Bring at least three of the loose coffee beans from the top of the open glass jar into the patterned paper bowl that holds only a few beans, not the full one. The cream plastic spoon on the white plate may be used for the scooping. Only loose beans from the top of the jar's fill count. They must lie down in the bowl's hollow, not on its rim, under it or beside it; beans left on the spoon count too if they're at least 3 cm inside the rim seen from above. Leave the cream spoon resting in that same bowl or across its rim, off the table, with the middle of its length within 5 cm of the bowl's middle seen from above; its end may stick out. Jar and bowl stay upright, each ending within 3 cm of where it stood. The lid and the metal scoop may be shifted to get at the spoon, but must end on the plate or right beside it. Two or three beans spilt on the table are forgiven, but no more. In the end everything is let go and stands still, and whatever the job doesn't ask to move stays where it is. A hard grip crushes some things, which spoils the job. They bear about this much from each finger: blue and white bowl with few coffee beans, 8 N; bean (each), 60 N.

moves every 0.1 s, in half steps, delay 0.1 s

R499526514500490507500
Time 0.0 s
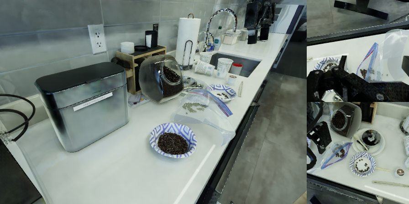C532 R581525371516597483424501435088e638447286

R498552529500480512500
R499566538500474516500
R499578542500470519500
R497582546499468522500
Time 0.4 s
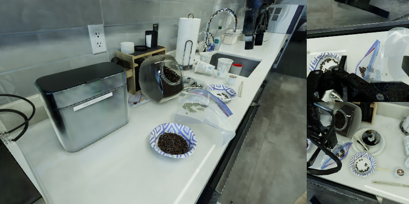C532 R581533376513598485431498428088e638447288

R494574541498470520500
R490572546499470522500
R484572551498468524500
R482562548499470522500
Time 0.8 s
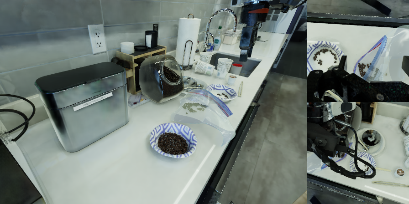C532 R581544383506599486443492418088e636447292

R479560554499468522494
R472558563500466523494
R472550558499470522495
R468548568499470522500
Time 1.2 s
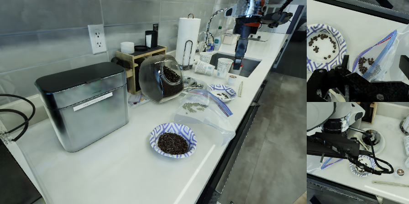C532 R579553390498599486458487410082e633448299

R463544578499468522500
R461536579501470521500
R459538584501468521495
R457542588500466523495
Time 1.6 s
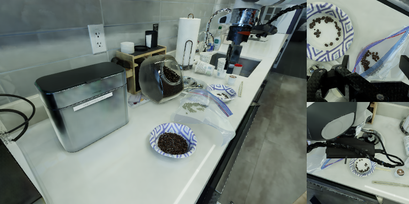C532 R576559398492599485471483406082e629449307

R459538584501470521500
R461540591501468521500
R461542595501468521500
R464538589501470521500
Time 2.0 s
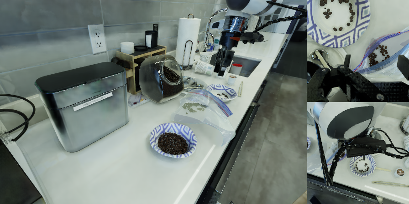C532 R571565407486597483488481403077e624453317

R464542593502468522500
R463540591502468522500
R462536585501470521500
R469524565499478517500
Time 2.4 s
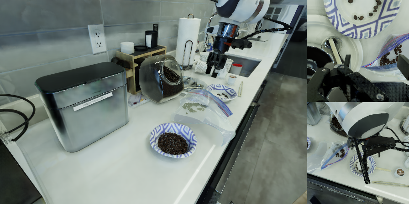C532 R567572418479596481504482402077e619458328

R472520554496480514494
R474512546496482514494
R476508542498484513495
R477506539498486513500
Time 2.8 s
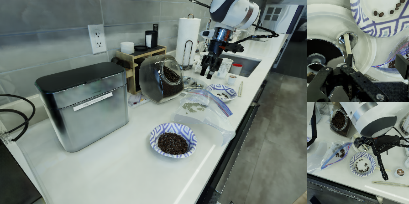C532 R565576426476595479514482403071e616464336

R480506533497488511500
R482504529497488511500
R483502526497490511500
R485502525497490511500
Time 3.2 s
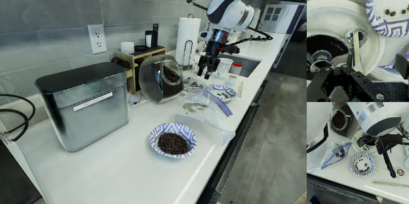C532 R563578429475594478520483404071e615467340

R484502524497490511500
R486500520498492508500
R488496514497494506500
R488494512497496506500
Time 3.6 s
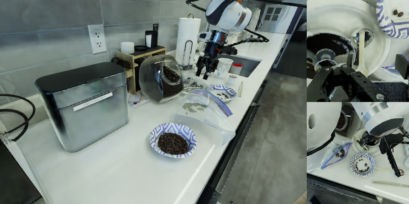C532 R562580432473594477524483404071e615469343

R491490508497498506500
R492490507497498506500
R492490507499498505500
R494492506
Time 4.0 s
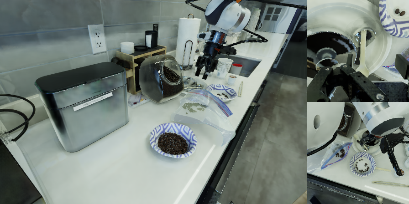C532 R561580432473593476524483405071e615470343

R496496505
hold
hold
hold
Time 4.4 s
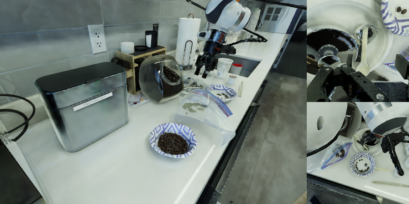C532 R561579433471593476525483405071e615471344

hold
hold
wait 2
R502520499500500500474
R503540501500500500474
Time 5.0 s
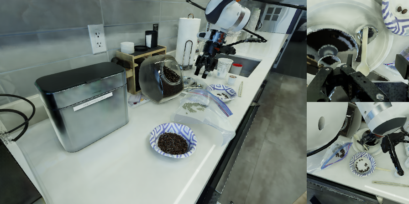C532 R561579433471593475526483405068e615471345

R504556502500500500460
R503564505500502500460
R502556508503502501468
R500548507503502501477
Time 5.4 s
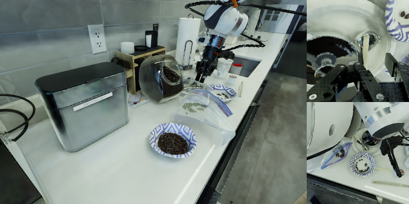C532 R561587432472592473526481405032e614473347

R500536507504502500486
R497528506504502500495
R497524506
R499524505
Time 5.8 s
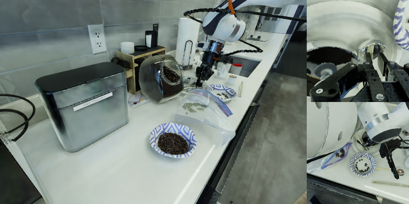C532 R561591432472592473525480405018e613475348

R499520505
R500520507
R499518505
R499516505
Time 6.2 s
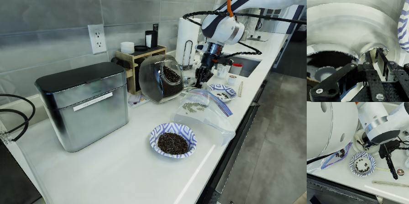C532 R561593433472592473525480405018e613476349

R499514505
R500512507505502501495
R500512507505502501495
R500512504
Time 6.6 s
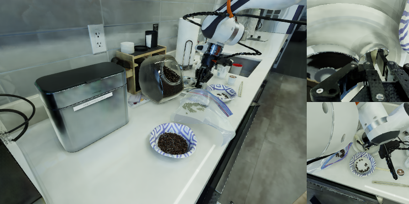C532 R561594433471592474525481405012e613477349

R500510504
R500510504
R499510503
R501508502
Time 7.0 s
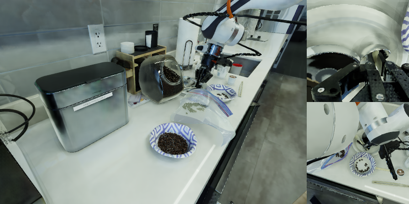C532 R561595433471592475525482405012e613477349

R502506499
hold
hold
hold
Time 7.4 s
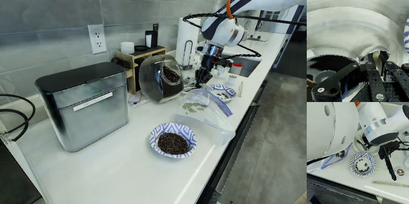C532 R561595433471592475525482405012e613477349

hold
R502500499500500500488
R501500497500500500488
R501500497500500500490
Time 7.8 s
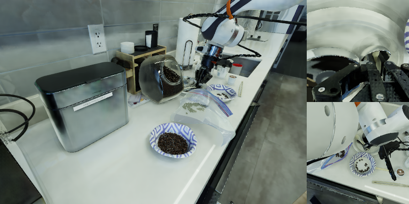C532 R561595434471593476525483405009e613477349

R501500497500500500491
R501500497500500500491
R501498497500500500491
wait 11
R506480499
R511462503
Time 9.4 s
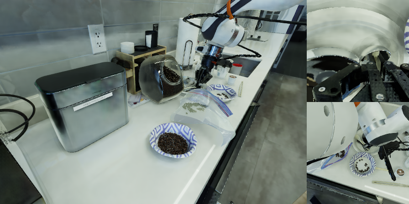C532 R561595434471593476524483405009e613476349

R535442507
R558428512
R568422490506506494491
R570420465514514489491
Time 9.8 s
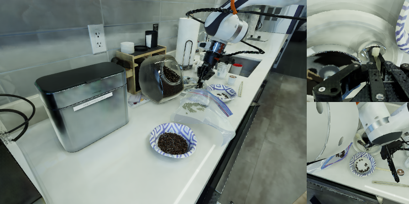C532 R566588435469592477523484404009e616472345

R558422429524524486491
R542422403529530483491
R536420384533536481491
R535418375534538480491
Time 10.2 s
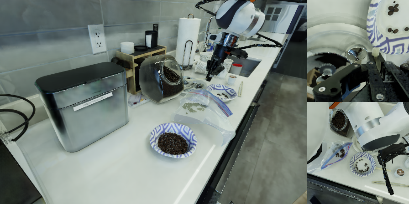C532 R572579427473596492511495401009e621460331

R536418376538540482491
R536418381539540484491
R523422389537540485491
R507426398537540488491
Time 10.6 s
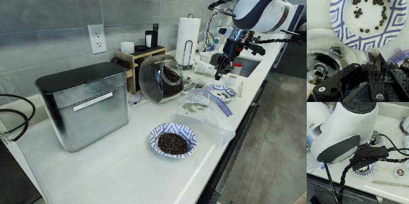C532 R576569410484598513494512401009e628450308

R498444429528530493491
R481450441523532491491
R472452449519538489491
R476460472514532489491
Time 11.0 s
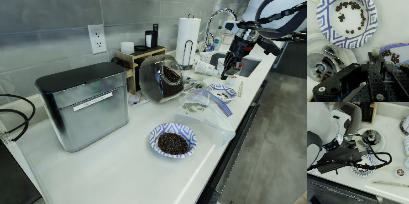C532 R575564398491596525483523404009e634447293

R462462471513536487491
R456462473514540485491
R459464482512536486491
R445460482512536486491
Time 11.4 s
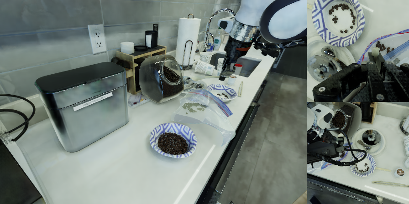C532 R569561390501595532470530410009e633447287

R437456484514540485491
R445458493513536487491
R430460492514538485491
R421466496516542484491
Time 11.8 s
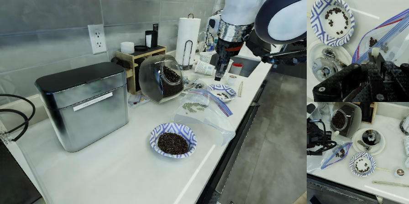C532 R561557382515592536458539418009e630447286

R411474511511540484491
R400484527508536486491
R401496552504530491491
R409506566502526492491
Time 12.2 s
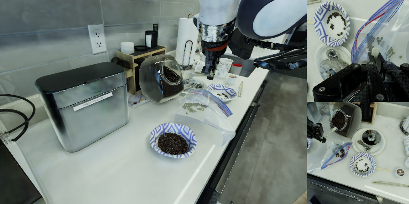C532 R551555379528588538450547427009e624448294

R425510565500522493491
R433512560500520496491
R438508553501518497491
R444502547502516499491
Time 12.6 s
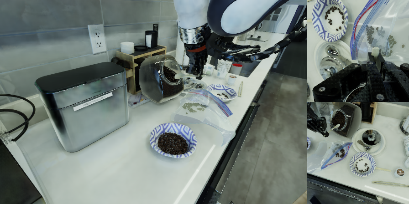C532 R544558385533588534447547430009e617451307

R450498541503516498491
R459494533503514498491
R466496529503514501491
R470498527502514503491
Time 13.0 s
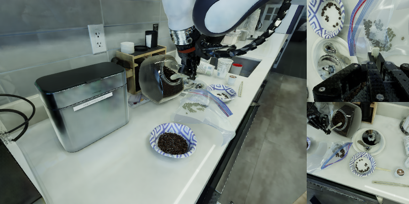C532 R539560388534589532444546431009e614453313

R472500528501514506491
R474502527501516509491
R476504526499516510491
R478502525499514510491
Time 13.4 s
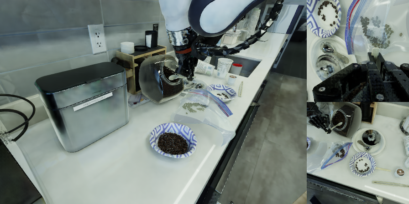C532 R538561388533589530441545433009e613454315

R479498524500512507491
R479496524501510506491
R481494523501510506491
R481494523501508506491
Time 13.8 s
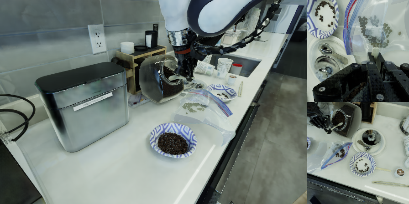C532 R538562389533590529440543433009e613455316

R481494523501508506491
R483494519500508504491
R487498513
R491500505
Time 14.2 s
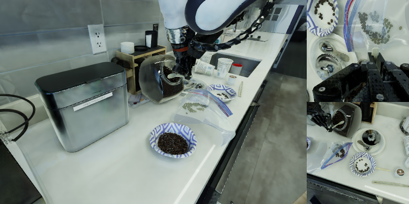C532 R536561391531591529437542435009e612455317

hold
R501498495
R506496494
R506494494
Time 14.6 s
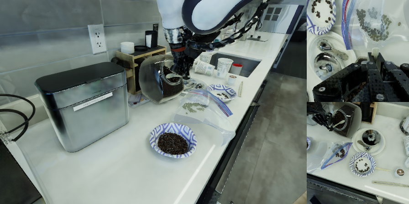C532 R534562392531591528435541436009e611456319

R507494496
R506496499
R505496501
R505496501
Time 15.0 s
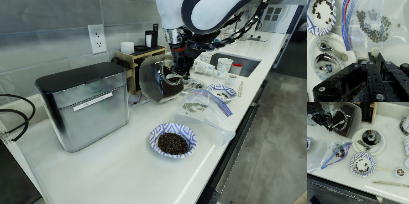C532 R535562391532591528436542436009e611456319

R504496500
R503496498
R503496498
hold
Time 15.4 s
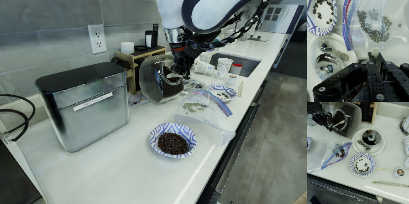C532 R535561392532591528436542436009e611456319

hold
R503502498
R503504498
R503504498
hold
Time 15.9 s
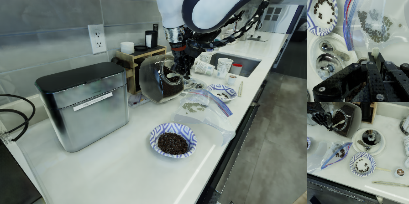C532 R535561391532591528436542436009e611456318

hold
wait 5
R491502496511500491491
R483504494523500480491
R476506491534502471491
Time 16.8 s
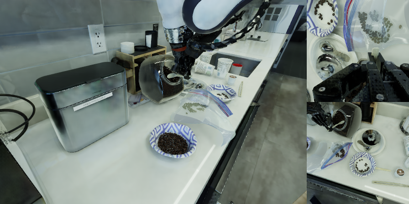C532 R536561391534589531438546437009e610456318

R468510489536502467491
R466512497528504476491
R466512506524504479491
R471512515524506481491
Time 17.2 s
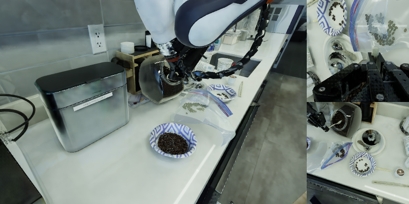C532 R534561386545579543445562444009e605458318

R472510516525506480491
R474510515521506485491
R473516514514504489491
R476518514509504495491
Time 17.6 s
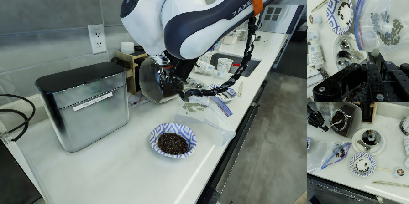C532 R532562386552570549450571450009e600462320

R481516516506504499491
R484512516506504499491
R486506515506504499491
R485504514506502499491
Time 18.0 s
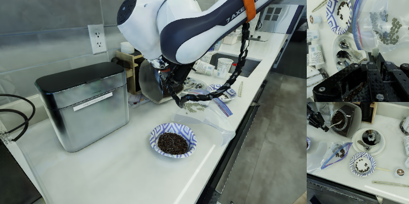C532 R531564387553569549451572451009e598464322

R484504512506502499491
R486504511506502499491
R487506510
R490506506
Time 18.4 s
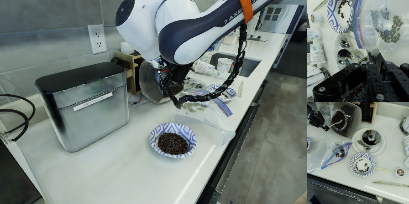C532 R530564388553568550451573453009e597465322

R493504504
hold
hold
R502496499
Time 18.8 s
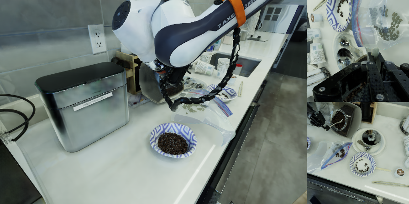C532 R529565388554568550451574454009e595466323

R503496498
R503496498
R503496498
R503496498
R503496498
R503496498
R503496498
R503498498
R505498497
R505500497
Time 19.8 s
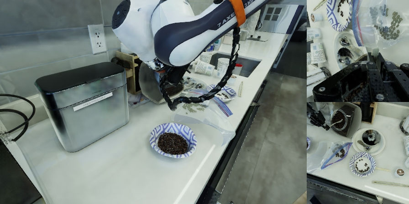C532 R529564388554568551450574454009e596466323

R505500497
R503502498
hold
hold
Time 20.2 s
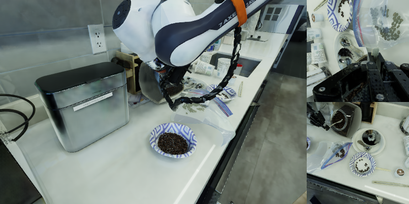C532 R529564388554567551451574454009e596466323

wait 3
R496502505497500499491
R492504507
R491506505496498498491
R489506504
R486508504497496499491
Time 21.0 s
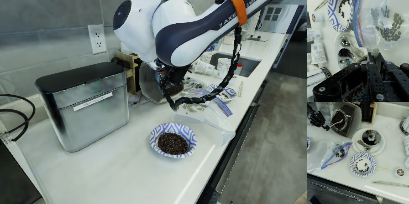C532 R530564388554567551451574454009e596466323

R485508502
R483506503497492499491
R481506504497488499491
R482504506498484501491
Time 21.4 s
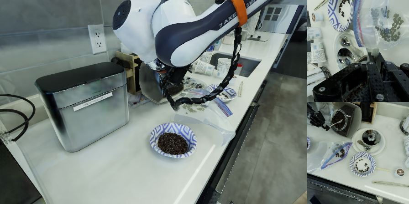C532 R529564388554567551453574452009e596465323

R483504507501480502491
R489502509502478503491
R492504510502474503491
R494506510503474505491
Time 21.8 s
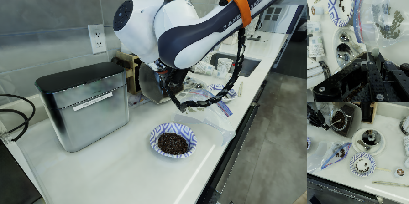C532 R528564389550567555456574449009e597464322

R497506511503476505491
R498506508502482503491
R496506505502486503491
R493504504499490503491
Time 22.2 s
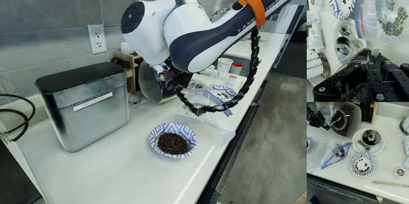C532 R528564389544567560459575448009e599462320

R493504504499492503491
R492504507499494503491
R492506507
R493506504
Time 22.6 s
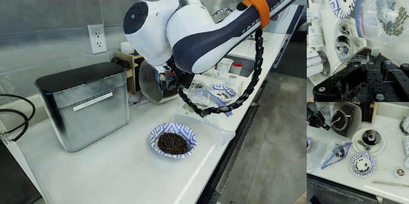C532 R528564389543567561460575447009e600461319

R494506501
R494504501
R496504500
R497504499
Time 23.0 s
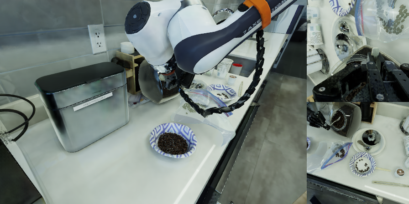C532 R528565390541567562460574446009e601461319

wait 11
R498494501
R500484500
R505482501491504505491
R511480503481510511491
R518478503472514516491
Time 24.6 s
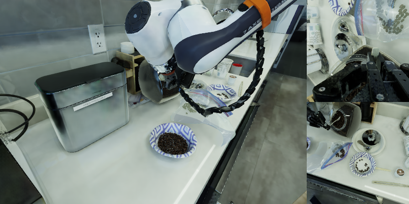C532 R528565390541568561459573445009e601461320

R524476505469516518491
R528478504472516519491
R529482502476514519491
R526484496482512517491
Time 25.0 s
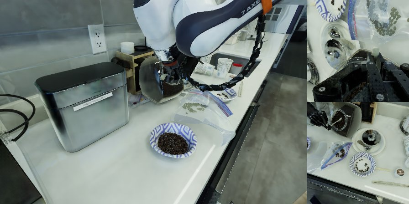C532 R530564391538580547449561439009e605459320

R528486493484512516491
R532486491484514516491
R532486491486512515491
R528484493490510511491
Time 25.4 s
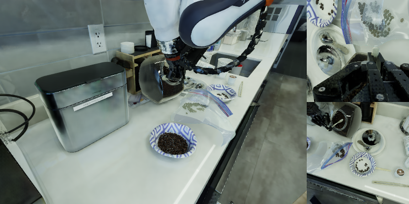C532 R531565391533587537441550437009e608458320

R524482493494506506491
R520482491
R517482490
R515482491
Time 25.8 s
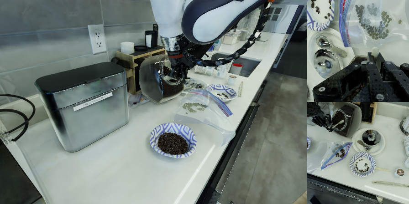C532 R532565391531589534438546436009e610457319

R517482493
R515482494
R512486497
R509492499
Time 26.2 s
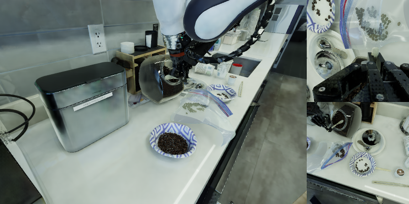C532 R534563390531589533437545437009e611456318

R504498502
R499504503
R498506504
R497506502
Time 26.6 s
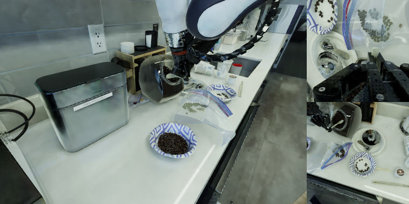C532 R535562390531589533437546437009e611455316

R494504501
R494504501
R494504501
R494504501
R496502500
R496502500
R496500500
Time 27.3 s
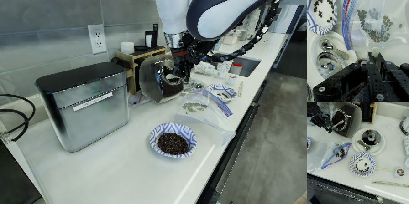C532 R535563390531589533437546437009e611455317

R496498500
R497498502
R497498502
hold
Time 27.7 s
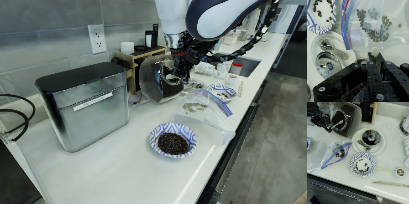C532 R534563390531589533437545437009e611455317

hold
hold
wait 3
R502498499510496489491
R499496498520490479491
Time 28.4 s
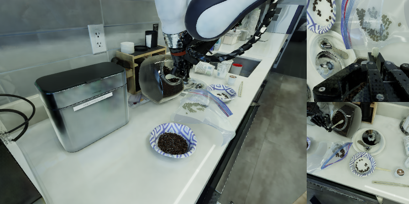C532 R534563390531589533437546437009e611456317

R498496497528486469491
R494498494533486466491
R494498497533486466491
R494496501535486465491
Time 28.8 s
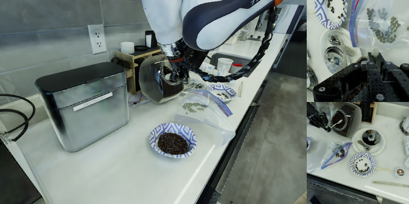C532 R534563389541577548452563439009e607457317

R494502506525490476491
R495508508515496486491
R496510509509500495491
R500504512506502499491
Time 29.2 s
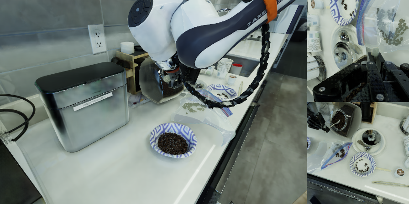C532 R533564388546569556462573443009e602460318

R502498511506502499491
R501496506505502501491
R500494504
R500496504
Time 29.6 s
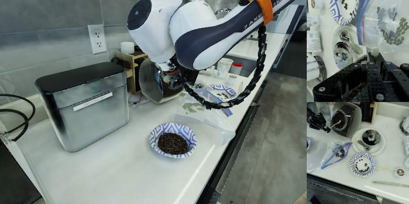C532 R533564389546568557462573443009e602460319

R500496504
R502496503
hold
hold
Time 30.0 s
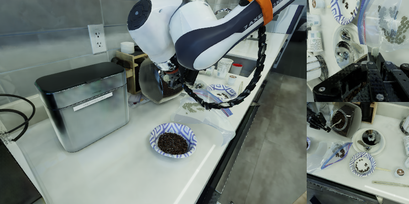C532 R533564389546568558461574445009e602460319

hold
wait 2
R503502501499494498491
R505506501499490498491
R505508501499490498491
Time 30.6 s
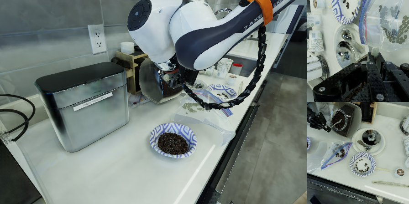C532 R533564390546567558462574445009e602460319

R503510501499488498491
R501508502498484501491
R499504503497480502491
R499502503497478502491
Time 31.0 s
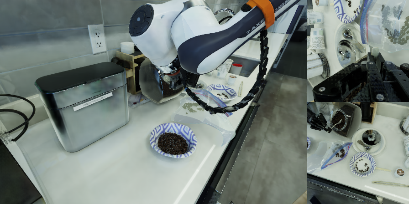C532 R533565390545565561465576445009e602460319

R505500504497476502491
R509498507497474502491
R509498507497474502491
R510498508495472503491
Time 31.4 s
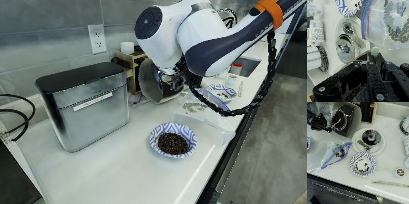C532 R533565391540565565469576443009e604459317

R511498507497472502491
R511498507497472502491
R511498507497472502491
R511498503496478500491
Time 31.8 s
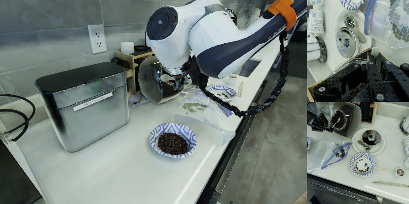C532 R533565393532565569474576440009e607457315

R510498501496484500491
R509496499496490500491
R506498499496492500491
R506498499496492500491
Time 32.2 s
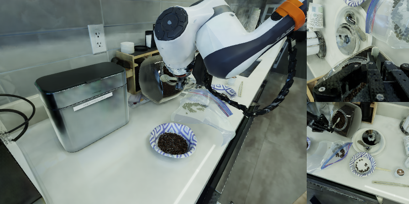C532 R534565393529565570477576439009e609455314

R506498499496492500491
R506498499496494500491
R505500497
R503500498
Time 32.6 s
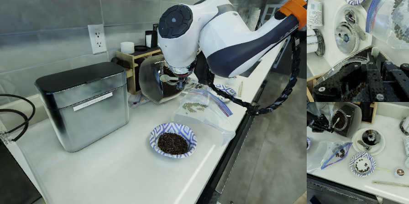C532 R534565393527566570479575437009e610455313

hold
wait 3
R495502496501506502491
R489502493501508502491
R491502496501502502491
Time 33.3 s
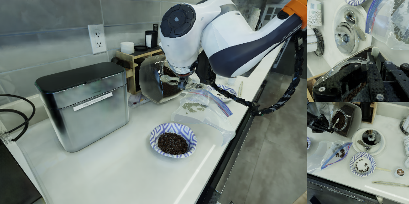C532 R534565393526567570480575437009e610454312

R491502501502496503491
R491502505502490503491
R492502507502484503491
R497500511504480502491
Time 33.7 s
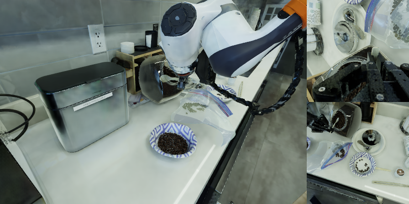C532 R534565393524567570480574436009e611454312

R501500513503478501491
R501498513504476500491
R501498513504476500491
R500498512504476500491
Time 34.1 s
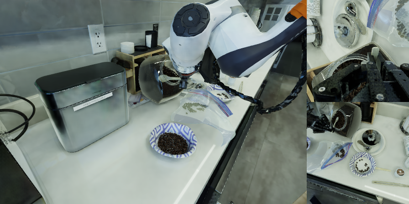C532 R534565395517567572485574435009e613453311

R502498511503476501491
R501498509503478501491
R501498509503478501491
R500500507502484499491
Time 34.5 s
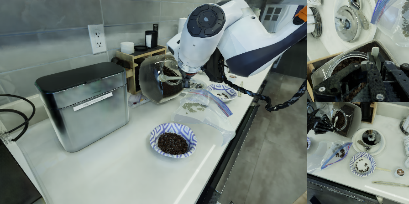C532 R534565397508567574492574434009e615452309

R498502504502490499491
R496502500502494499491
R496502500
R496502500
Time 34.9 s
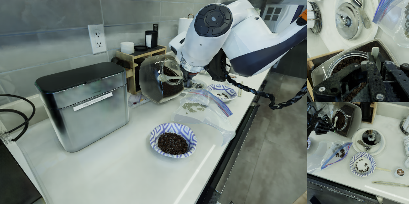C532 R534565398506567574494574433009e616452309

R496502500
R496502500
R496502500
R497502499
hold
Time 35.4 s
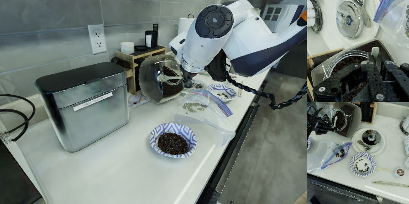C532 R534565398505566575495575434009e616452309

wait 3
R499502498
R497502495502500499491
R496500493
R495500491502498499491
R494500490503496498491
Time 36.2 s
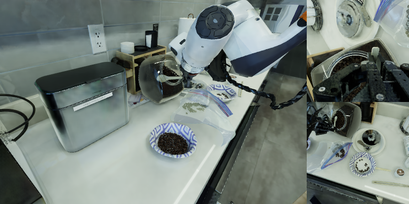C532 R534565398504566575496575434009e616452309

R493500488
R493500488502496499491
R493500488502494499491
R492500486502492499491
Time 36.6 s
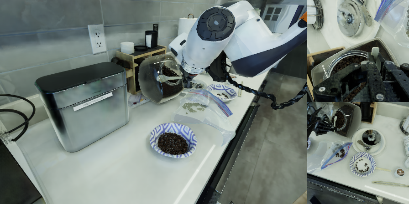C532 R533565398503565576498576435009e616452309

R492500486500492500491
R492500486500494500491
R494500490
R494500490
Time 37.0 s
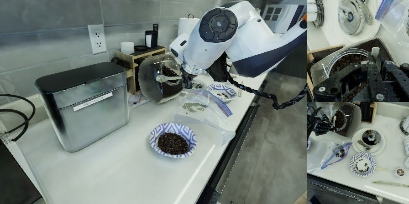C532 R533565397502565576499576435009e616451308

R494500490
R494502490
R494502490
R494502490
R495502491
R495502491
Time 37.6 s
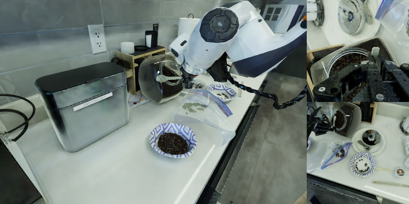C532 R533564397501565576500576435009e616451308

R496502493
R496502493
R497502495
R498502497
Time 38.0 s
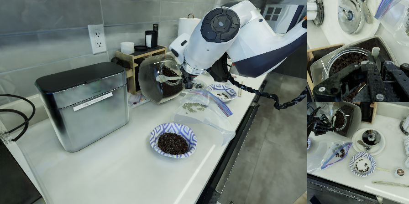C532 R533564396501565576500576435009e617451308

R496504498
R496504498
R495504503494496501491
R492504507488492503491
R490504511483488503491
R488502514480486505491
R488504514479486503491
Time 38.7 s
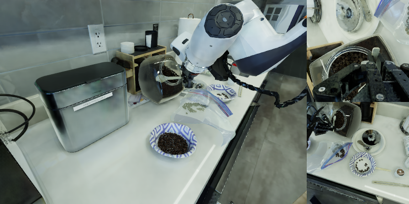C532 R532564397497567574501574433009e617451308

R490504518479488503491
R491504519478492502491
R487504517478496502491
R484502516479498501491
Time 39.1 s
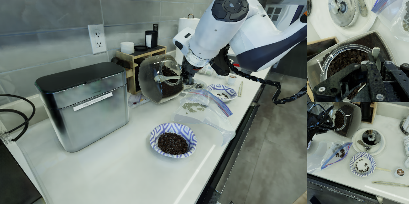C532 R531564398492574567502567426009e619451308

R482502517479500501491
R481502518478500502491
R477502520479500503491
R479504519483500503491
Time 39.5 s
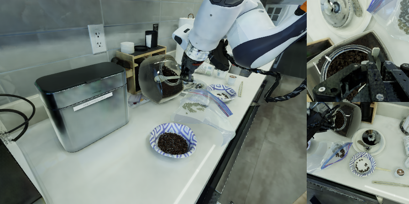C532 R531564398492580560501560420009e619451308

R479504519489500502491
R479504519494498501491
R481506518
R481506518
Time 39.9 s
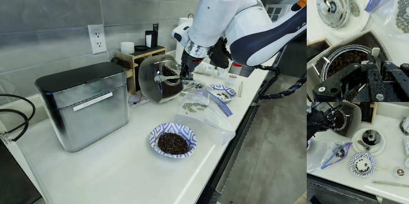C532 R531564398492582557500557418009e619451309

R481506518
R481506518
R481506518
R481506518483502503491
R483506519470504504491
R483508519460506507491
R484508521457504507491
R483508519457506507491
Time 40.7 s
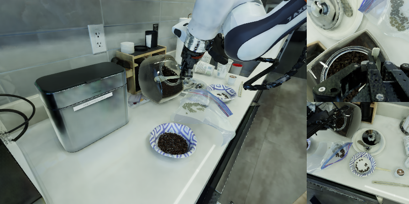C532 R531564398492588546496546411009e619451309

R485506518456506505491
R490504515455506503491
R495502515455506503491
R505492516475508501491
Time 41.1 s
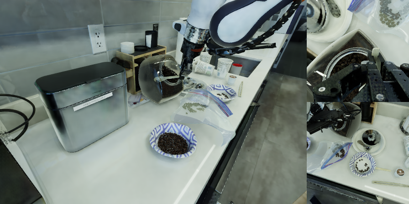C532 R530565398489595529491528404009e619452312

R513482518493510500491
R520482507503522494491
R526484494507536491491
R531484486508546490491
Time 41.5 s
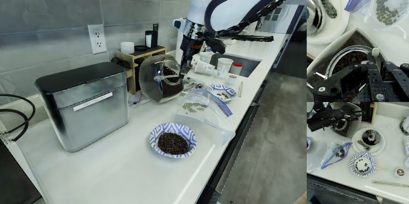C532 R530564399490596526484524404009e619452313

R534486480509552488491
R536486479511554487491
R538488482511554487491
R533488492508542490491
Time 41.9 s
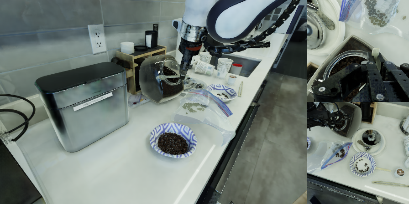C532 R531563394500595532464530412009e618452311

R531490498507538489491
R531492501506540487491
R529494502507544484491
R522492501506546483491
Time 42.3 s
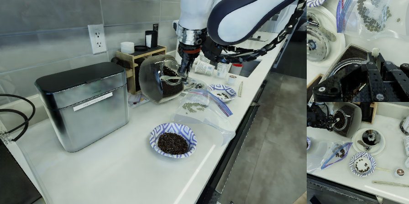C532 R534563391509593534451534420009e617451310

R512494505506546483491
R506498506504546484491
R504502514504534486491
R505502520501524490491
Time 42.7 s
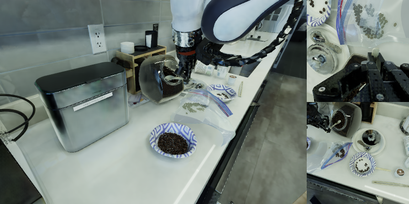C532 R534563387521591535439540431009e615452311

R507500524500516493491
R511496526499512494491
R513494525499510494491
R513494522499508494491
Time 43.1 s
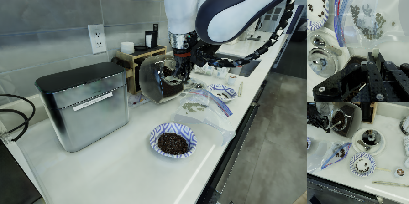C532 R533564388523591534437541434009e614453313

R512496521499508494491
R509500515500506496491
R506502510
R502502503
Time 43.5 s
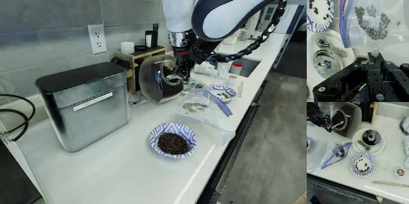C532 R535563391526591533436542436009e613454314

hold
hold
R501498497
R501498497
R501498497
R502498496
R502498496
R502498496
R502498496
R502498496
R502498496
R502498496
R503498498
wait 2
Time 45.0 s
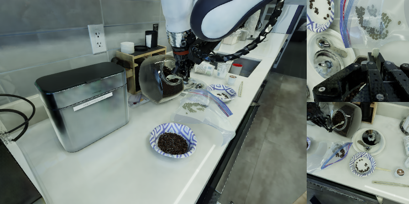C532 R535563391526591533436542436009e613454315

hold
hold
hold
hold
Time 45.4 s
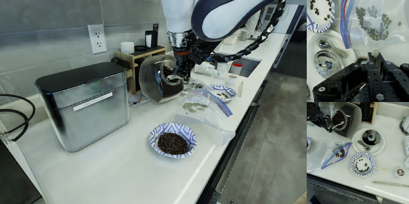C532 R535563390527590533436542436009e612454314

hold
R489500497508500493491
R479500496515502486491
R469500491522504478491
R460504487523504477491
R459508494518504483491
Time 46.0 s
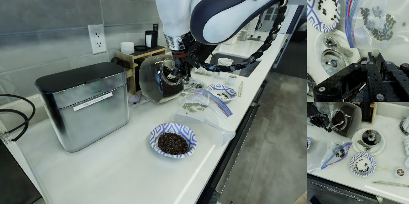C532 R535562389533585541439552440009e611455314

R462510502514504485491
R467510508512506486491
R468510509512506486491
R469510507509506488491
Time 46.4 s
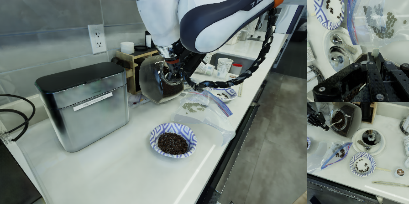C532 R531562387540578548443562447009e606457316

R473518505504504491491
R478522506501502495491
R482522508
R487518510
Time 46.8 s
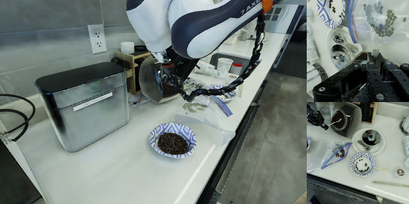C532 R529563387543575550444566449009e602459318

R488514507
R488510507
R488508507
R488508507
R488508507
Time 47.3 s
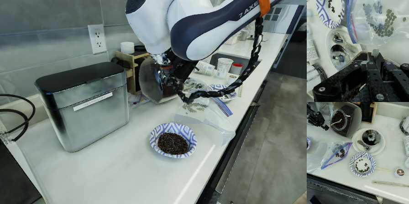C532 R529564387543575550444566449009e602460319

R490508506
R491508505
R495504503
hold
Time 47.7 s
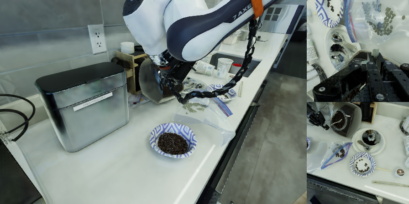C532 R527565388544575550445566450009e600461320

hold
R502496499
R503498498
R503498498
R503498498
R503498498
R503498498
R503498498
R503498498
R503498498
R503498498
R503498498
R503498498
R503498498
hold
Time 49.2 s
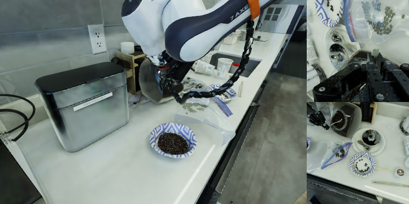C532 R527565388544575550445566450009e600462320

hold
hold
hold
hold
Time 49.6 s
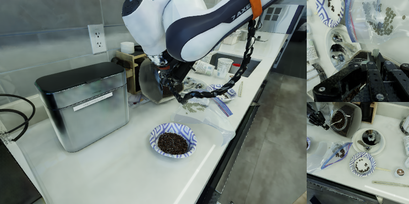C532 R528564388544574550445567450009e600462320

hold
R499506503502498499491
R500510504503496498491
R498512504503494498491
R493512504504494500491
R488508503503492501491
R485506502501490502491
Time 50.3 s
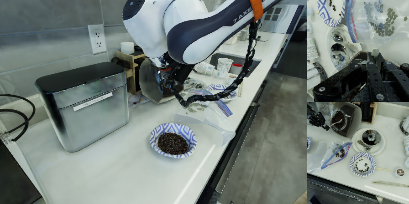C532 R528565388544573552447568449009e600461320

R487504505502486503491
R490502506502482503491
R492504507502480503491
R495504508503478505491
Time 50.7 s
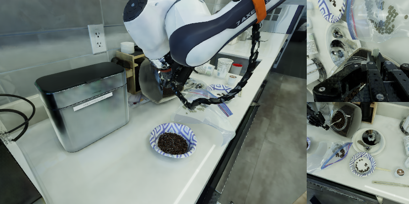C532 R527565388542573555450568447009e601461319

R497504506502484503491
R497506506500488504491
R496506505499492503491
R496506505
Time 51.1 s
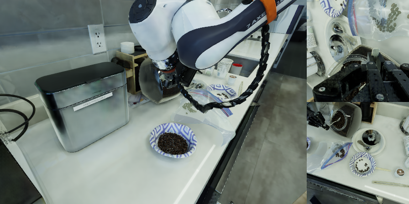C532 R527565388537572558453569445009e602459317

R494506506
R494506506
R494506506
R496506505
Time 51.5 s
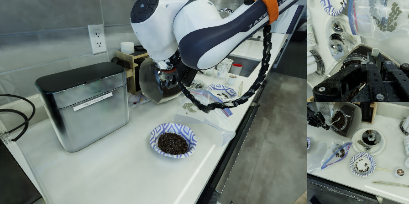C532 R527565389536572558453569444009e603459317

R497504502
R497502499
hold
hold
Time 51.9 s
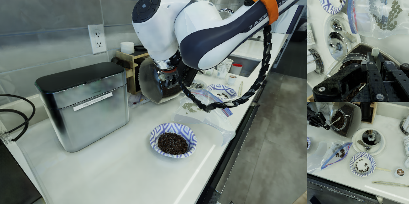C532 R527566389535573559453568443009e603459317

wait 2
R498500501502496496491
R499500505505490492491
R496498505503488494491
R494498501502486496491
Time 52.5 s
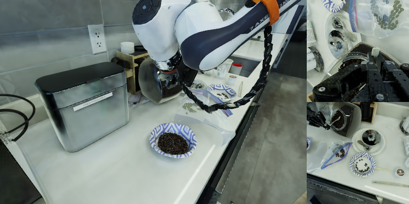C532 R527565390535571561457570443009e603459317

R496500500502486499491
R495502499502482503491
R496502500502480503491
R497502502503480505491
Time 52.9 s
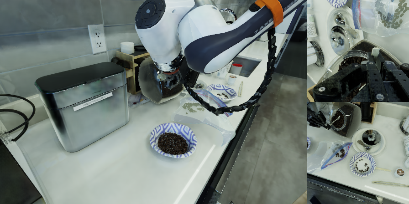C532 R527565391532570564460571442009e604458316

R498502501500478504491
R499502503499478503491
R499500503499476503491
R499500503499476503491
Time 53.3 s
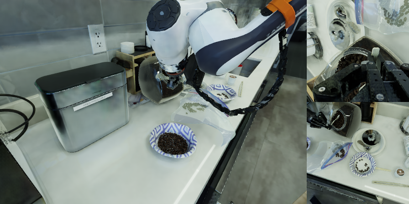C532 R527565392524570568466571439009e607456314

R499502503499476503491
R500502504498476501491
R500502500498482501491
R500504496498486501491
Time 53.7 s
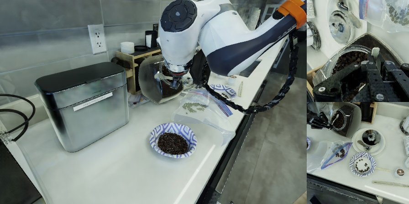C532 R527565394516569570472571436009e610455313

R498504492498492501491
R498504492498494501491
R496504493
R497504495
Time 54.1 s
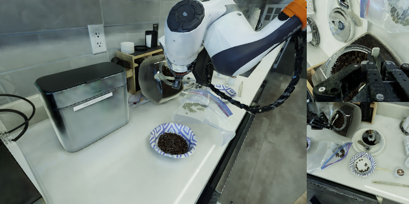C532 R528565394514569570473571435009e611454312

R495504496
R495504496
R495502496
R495502496
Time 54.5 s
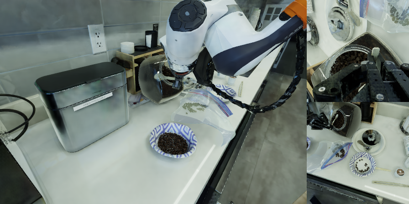C532 R528565394513570570473571435009e611454312

R495502496
R495502496
R495502496
R498502497
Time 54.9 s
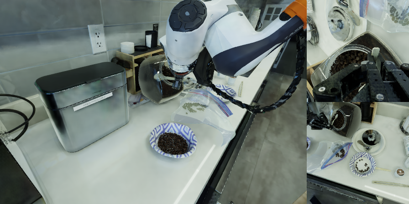C532 R527565393513570570474571434009e611454311

R498502497
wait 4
R498502497
R496502493
R494502490499498498491
R493502488
R493502488499496498491
R494502490
R493502492499494498491
R494502494499494498491
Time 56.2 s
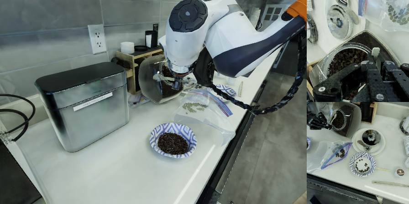C532 R527565392512570571475571434009e611454311

R493504492498494501491
R493504492
R493504492
R493504492
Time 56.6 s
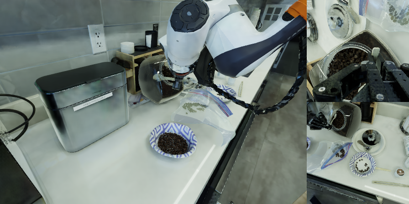C532 R527565392511570571476571434009e612453311

R493504492
R493504492
R493504492
R493504492
R492504498492494502491
R490502503487490505491
R489504509482488508491
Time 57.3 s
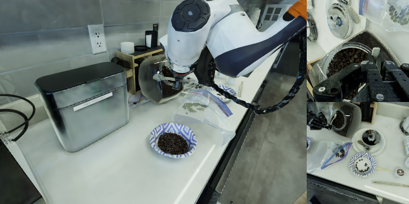C532 R527565393510570570477570433009e612453311

R487504513478486511491
R486504508483490507491
R482504506482494508491
R483504503482500508491
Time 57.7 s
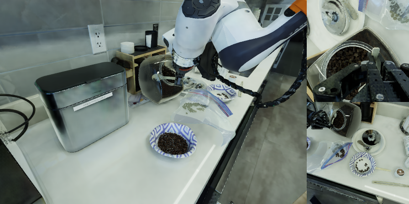C532 R527565394504575566479565427009e614452310

R482504506478502511491
R479502508477504512491
R478502506482502508491
R478502506490502506491
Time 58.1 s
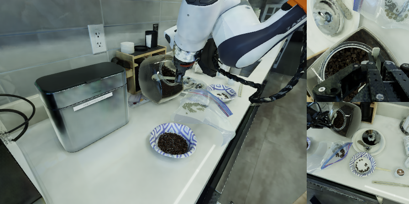C532 R526565395502581559476557422009e615452311

R480502505493502504491
R480502505495502503491
R480502505495502503491
R480502505495502503491
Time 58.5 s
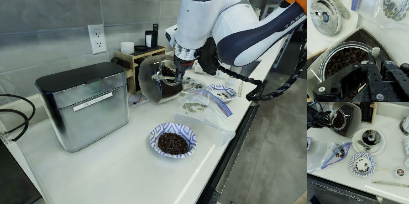C532 R526565395501582557476556420009e615452311

R480502505
R480502505
R480502505485504509491
R480502505473506514491
R480504505465508516491
R482502506462508518491
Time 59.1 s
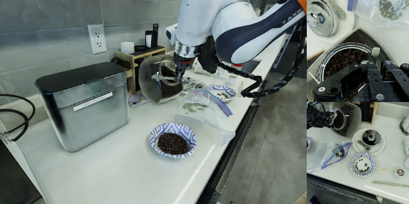C532 R526565394500586551473549417009e616452311

R481502504460510519491
R481502504459510517491
R486500504459510517491
R489498504461508516491
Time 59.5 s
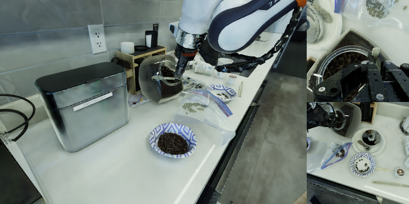C532 R526566394494594534466530411009e617452312

R499488505480510509491
R508478509496512500491
R520476498504526491491
R530476487507536484491
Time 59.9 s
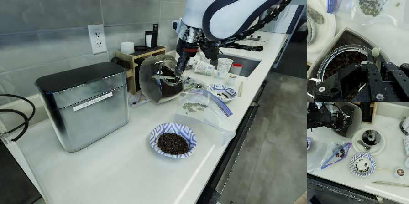C532 R526565395490596526462520410009e617452313

R531478486505536485491
R533476485505536485491
R533478490505536485491
R535480493506536483491
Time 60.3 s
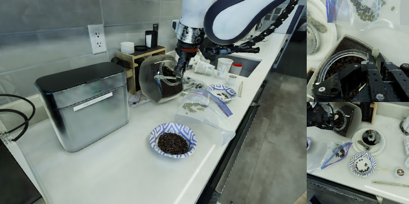C532 R528564392498596529452525416009e617452311

R532482495505534485491
R527484498506536483491
R526488501508540482491
R524490502508544479491
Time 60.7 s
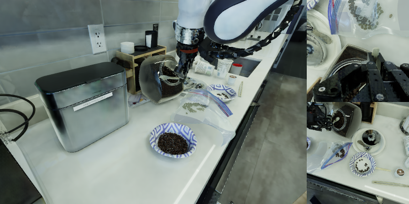C532 R531564390507595531445530422009e617452310

R518496503510546478491
R511498507506536483491
R507498512505526488491
R505496516502518492491
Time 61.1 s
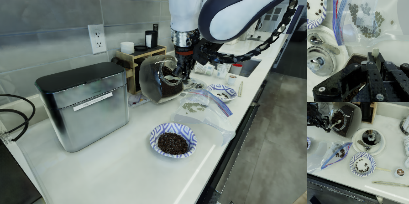C532 R533564388519593533437537432009e615453311

R508494518501514495491
R509492515501514495491
R511490514501514495491
R509492511501510495491
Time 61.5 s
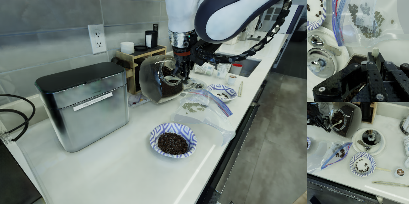C532 R533564389521592532435538434009e614453313

R507496508501506497491
R504500502
R504502500
R504502500
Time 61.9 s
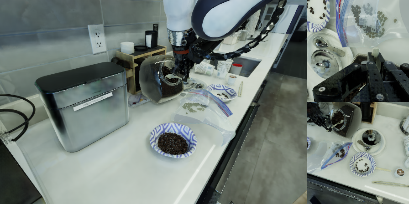C532 R534563390523592532433539437009e613454314

hold
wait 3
R503500498494500510491
R507500496490502522491
R509500495485502534491
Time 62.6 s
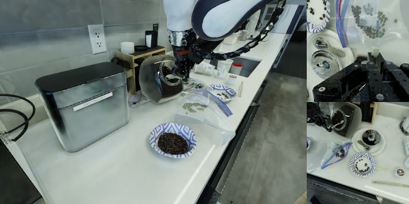C532 R533563390522592531432538437009e613454314

R517498493484500540491
R522494489484498540491
R523490488485498541491
R522490487485500541491
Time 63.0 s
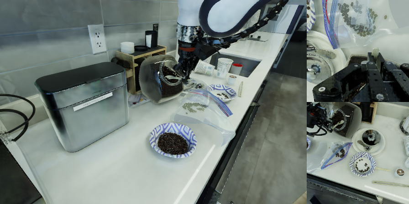C532 R533565390506597522426519435009e617452312

R523490488486500543491
R523490491488500542491
R525490495489500541491
R521488497495500531491
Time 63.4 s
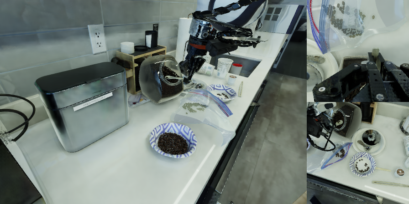C532 R535565388484598510424494435009e621450307

R519488500500500519491
R514488501503500510491
R509488499504500507491
R508490502506500506491
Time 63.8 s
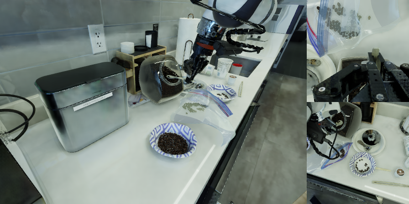C532 R536564388479597508424489436009e622449305

R508490502506500506491
R510492501505500504491
R507494500
R503496498
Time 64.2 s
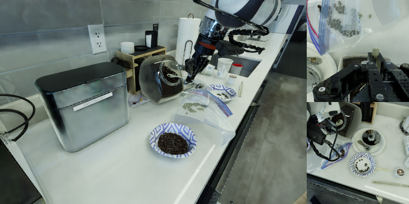C532 R537564389476597510424488436009e623449303

hold
R496500498
R496502500
R497502502
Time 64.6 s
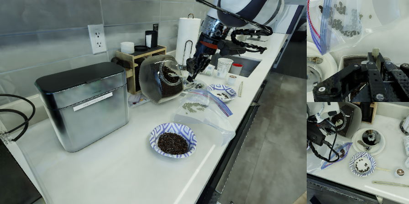C532 R537563388476596511425489435009e624449302

R497502502
R497502502
R497502502
R497502502
R497502502
R497502502
R497502502
R497502502
R497502502
R497500502
R497500502
R497498502
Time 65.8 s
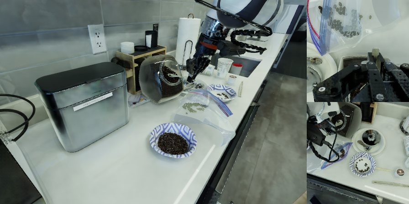C532 R537563388476597510425488435009e623449303

hold
hold
hold
hold
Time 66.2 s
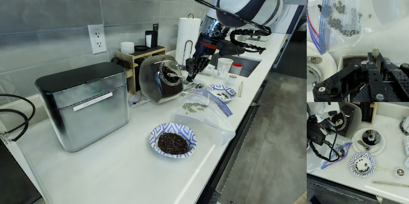C532 R537563388476596511425488435009e624449302

hold
R512496477501504502491
R524494453505508504491
R537490436508510505491
R551486421510512506491
R573488431509518504491
R589492447508524502491
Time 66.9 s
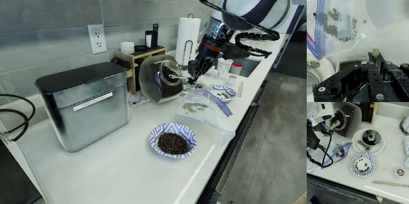C532 R538563382474596513423487438009e626448297

R603502478505530497491
R610512505502534496491
R608516522500536496491
R608522534499536494491
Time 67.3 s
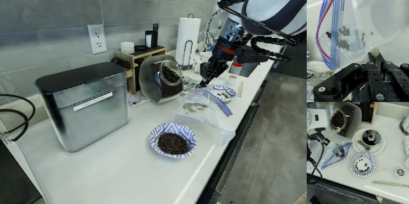C532 R551564380476596517414487450009e630447288

R607524536498536492491
R605524536499534491491
R605524536499534491491
R605526536499534491491
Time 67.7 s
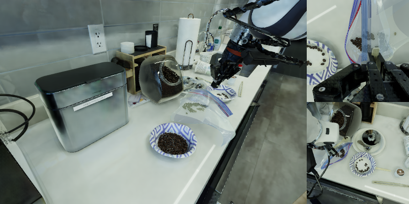C532 R565568386482597518407489466009e630447288

R600526536499532491491
R599534537495532491491
R594542537492530491491
R577540531491526493491
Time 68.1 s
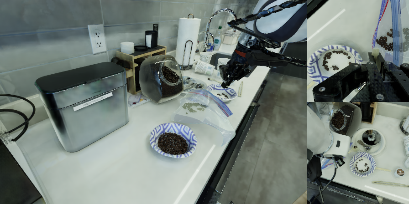C532 R578571391488598519402491481009e630447290

R560548527486516492491
R541548527483508494491
R531546526478504494491
R523538519481502495491
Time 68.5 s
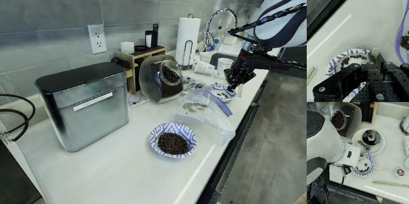C532 R585577394491599514401492488009e629447296

R521534516483500494491
R519528512485498495491
R518524508488498495491
R517522506488498495491
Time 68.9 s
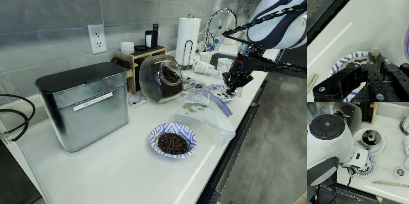C532 R586582397492599507401492490009e628449305

R516518504491498496491
R515518502491498496491
R514518501494496497491
R516516500495496496491
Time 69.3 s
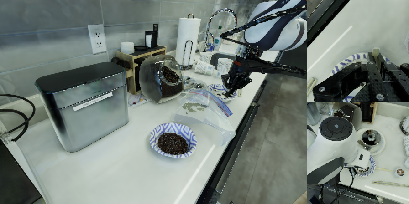C532 R586585397492600504401492491009e628449308

R516512500495496496491
R514506501
R514502501
R514500501
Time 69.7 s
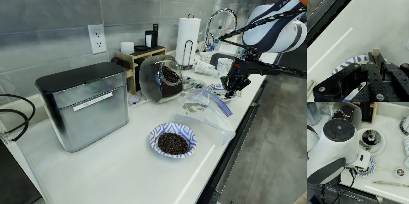C532 R586587397492600503401492491009e628450310

R514500501
R516500500
R513500499
R508498498
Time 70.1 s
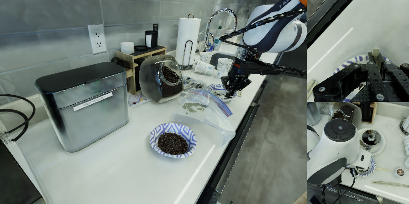C532 R588587398493600502401493490009e628450310

R503498498
hold
hold
hold
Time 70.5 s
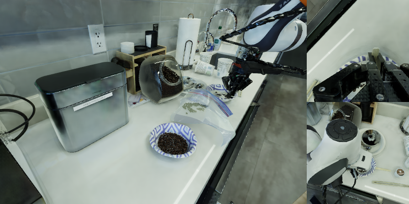C532 R588587398494600502401494490009e628450310

hold
R499498498501500502514
R499498498501500502513
R501482497501500502522
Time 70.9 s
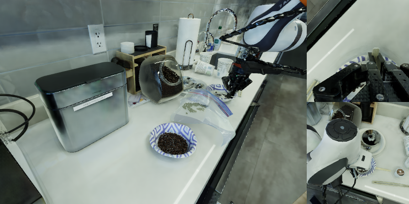C532 R588587398494600502401494489017e628450310

R501468497501502502513
R500446493500502500513
R503428489501502502506
R507404477501502502513
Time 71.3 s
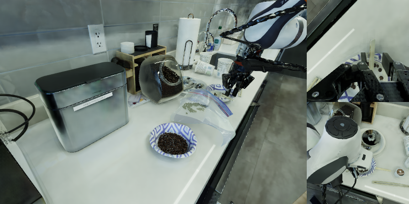C532 R589582398494600501401494489037e629449306

R513386467501502502508
R517374458501502502514
R519368454502502503508
R515404463502502503506
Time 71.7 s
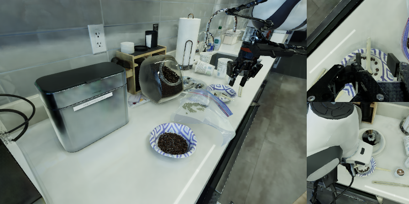C532 R590569395495600501401495489050e630447296

R508442474
R501478483
R497500488
R497508488
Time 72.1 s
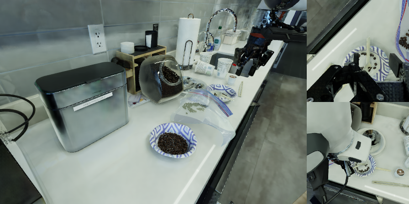C532 R592558392496600503401496489053e631447286

R497508490
R496504493
R495500496
R495498499
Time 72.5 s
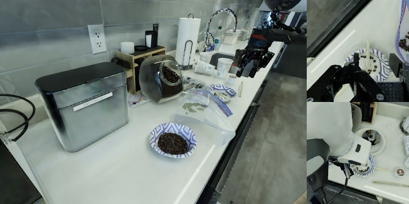C532 R592559391494600501401494490053e631447286

R496498500
hold
hold
hold
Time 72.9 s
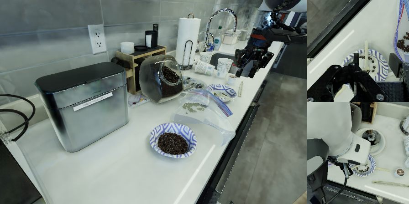C532 R591559390494600501401494490053e632447285

hold
hold
hold
hold
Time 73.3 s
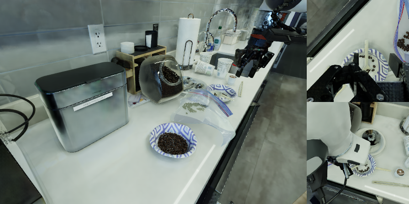C532 R592559391493600502401494490053e632447285

hold
hold
hold
hold
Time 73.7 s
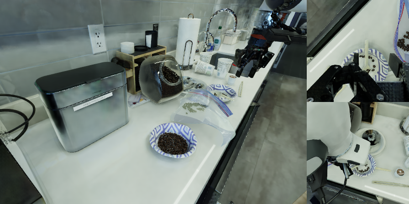C532 R592559391493600502401494490053e632447285

hold
hold
hold
hold
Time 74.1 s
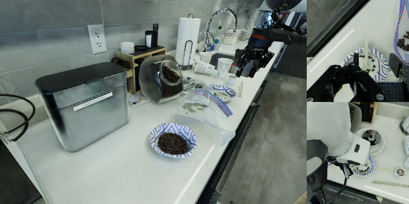C532 R592559391493600502401494490053e632447285

hold
hold
hold
hold
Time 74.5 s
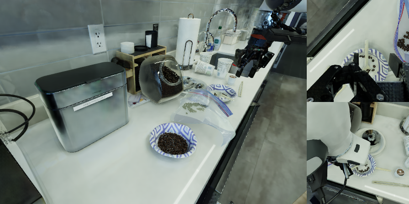C532 R592559391493600502401494490053e632447285

done
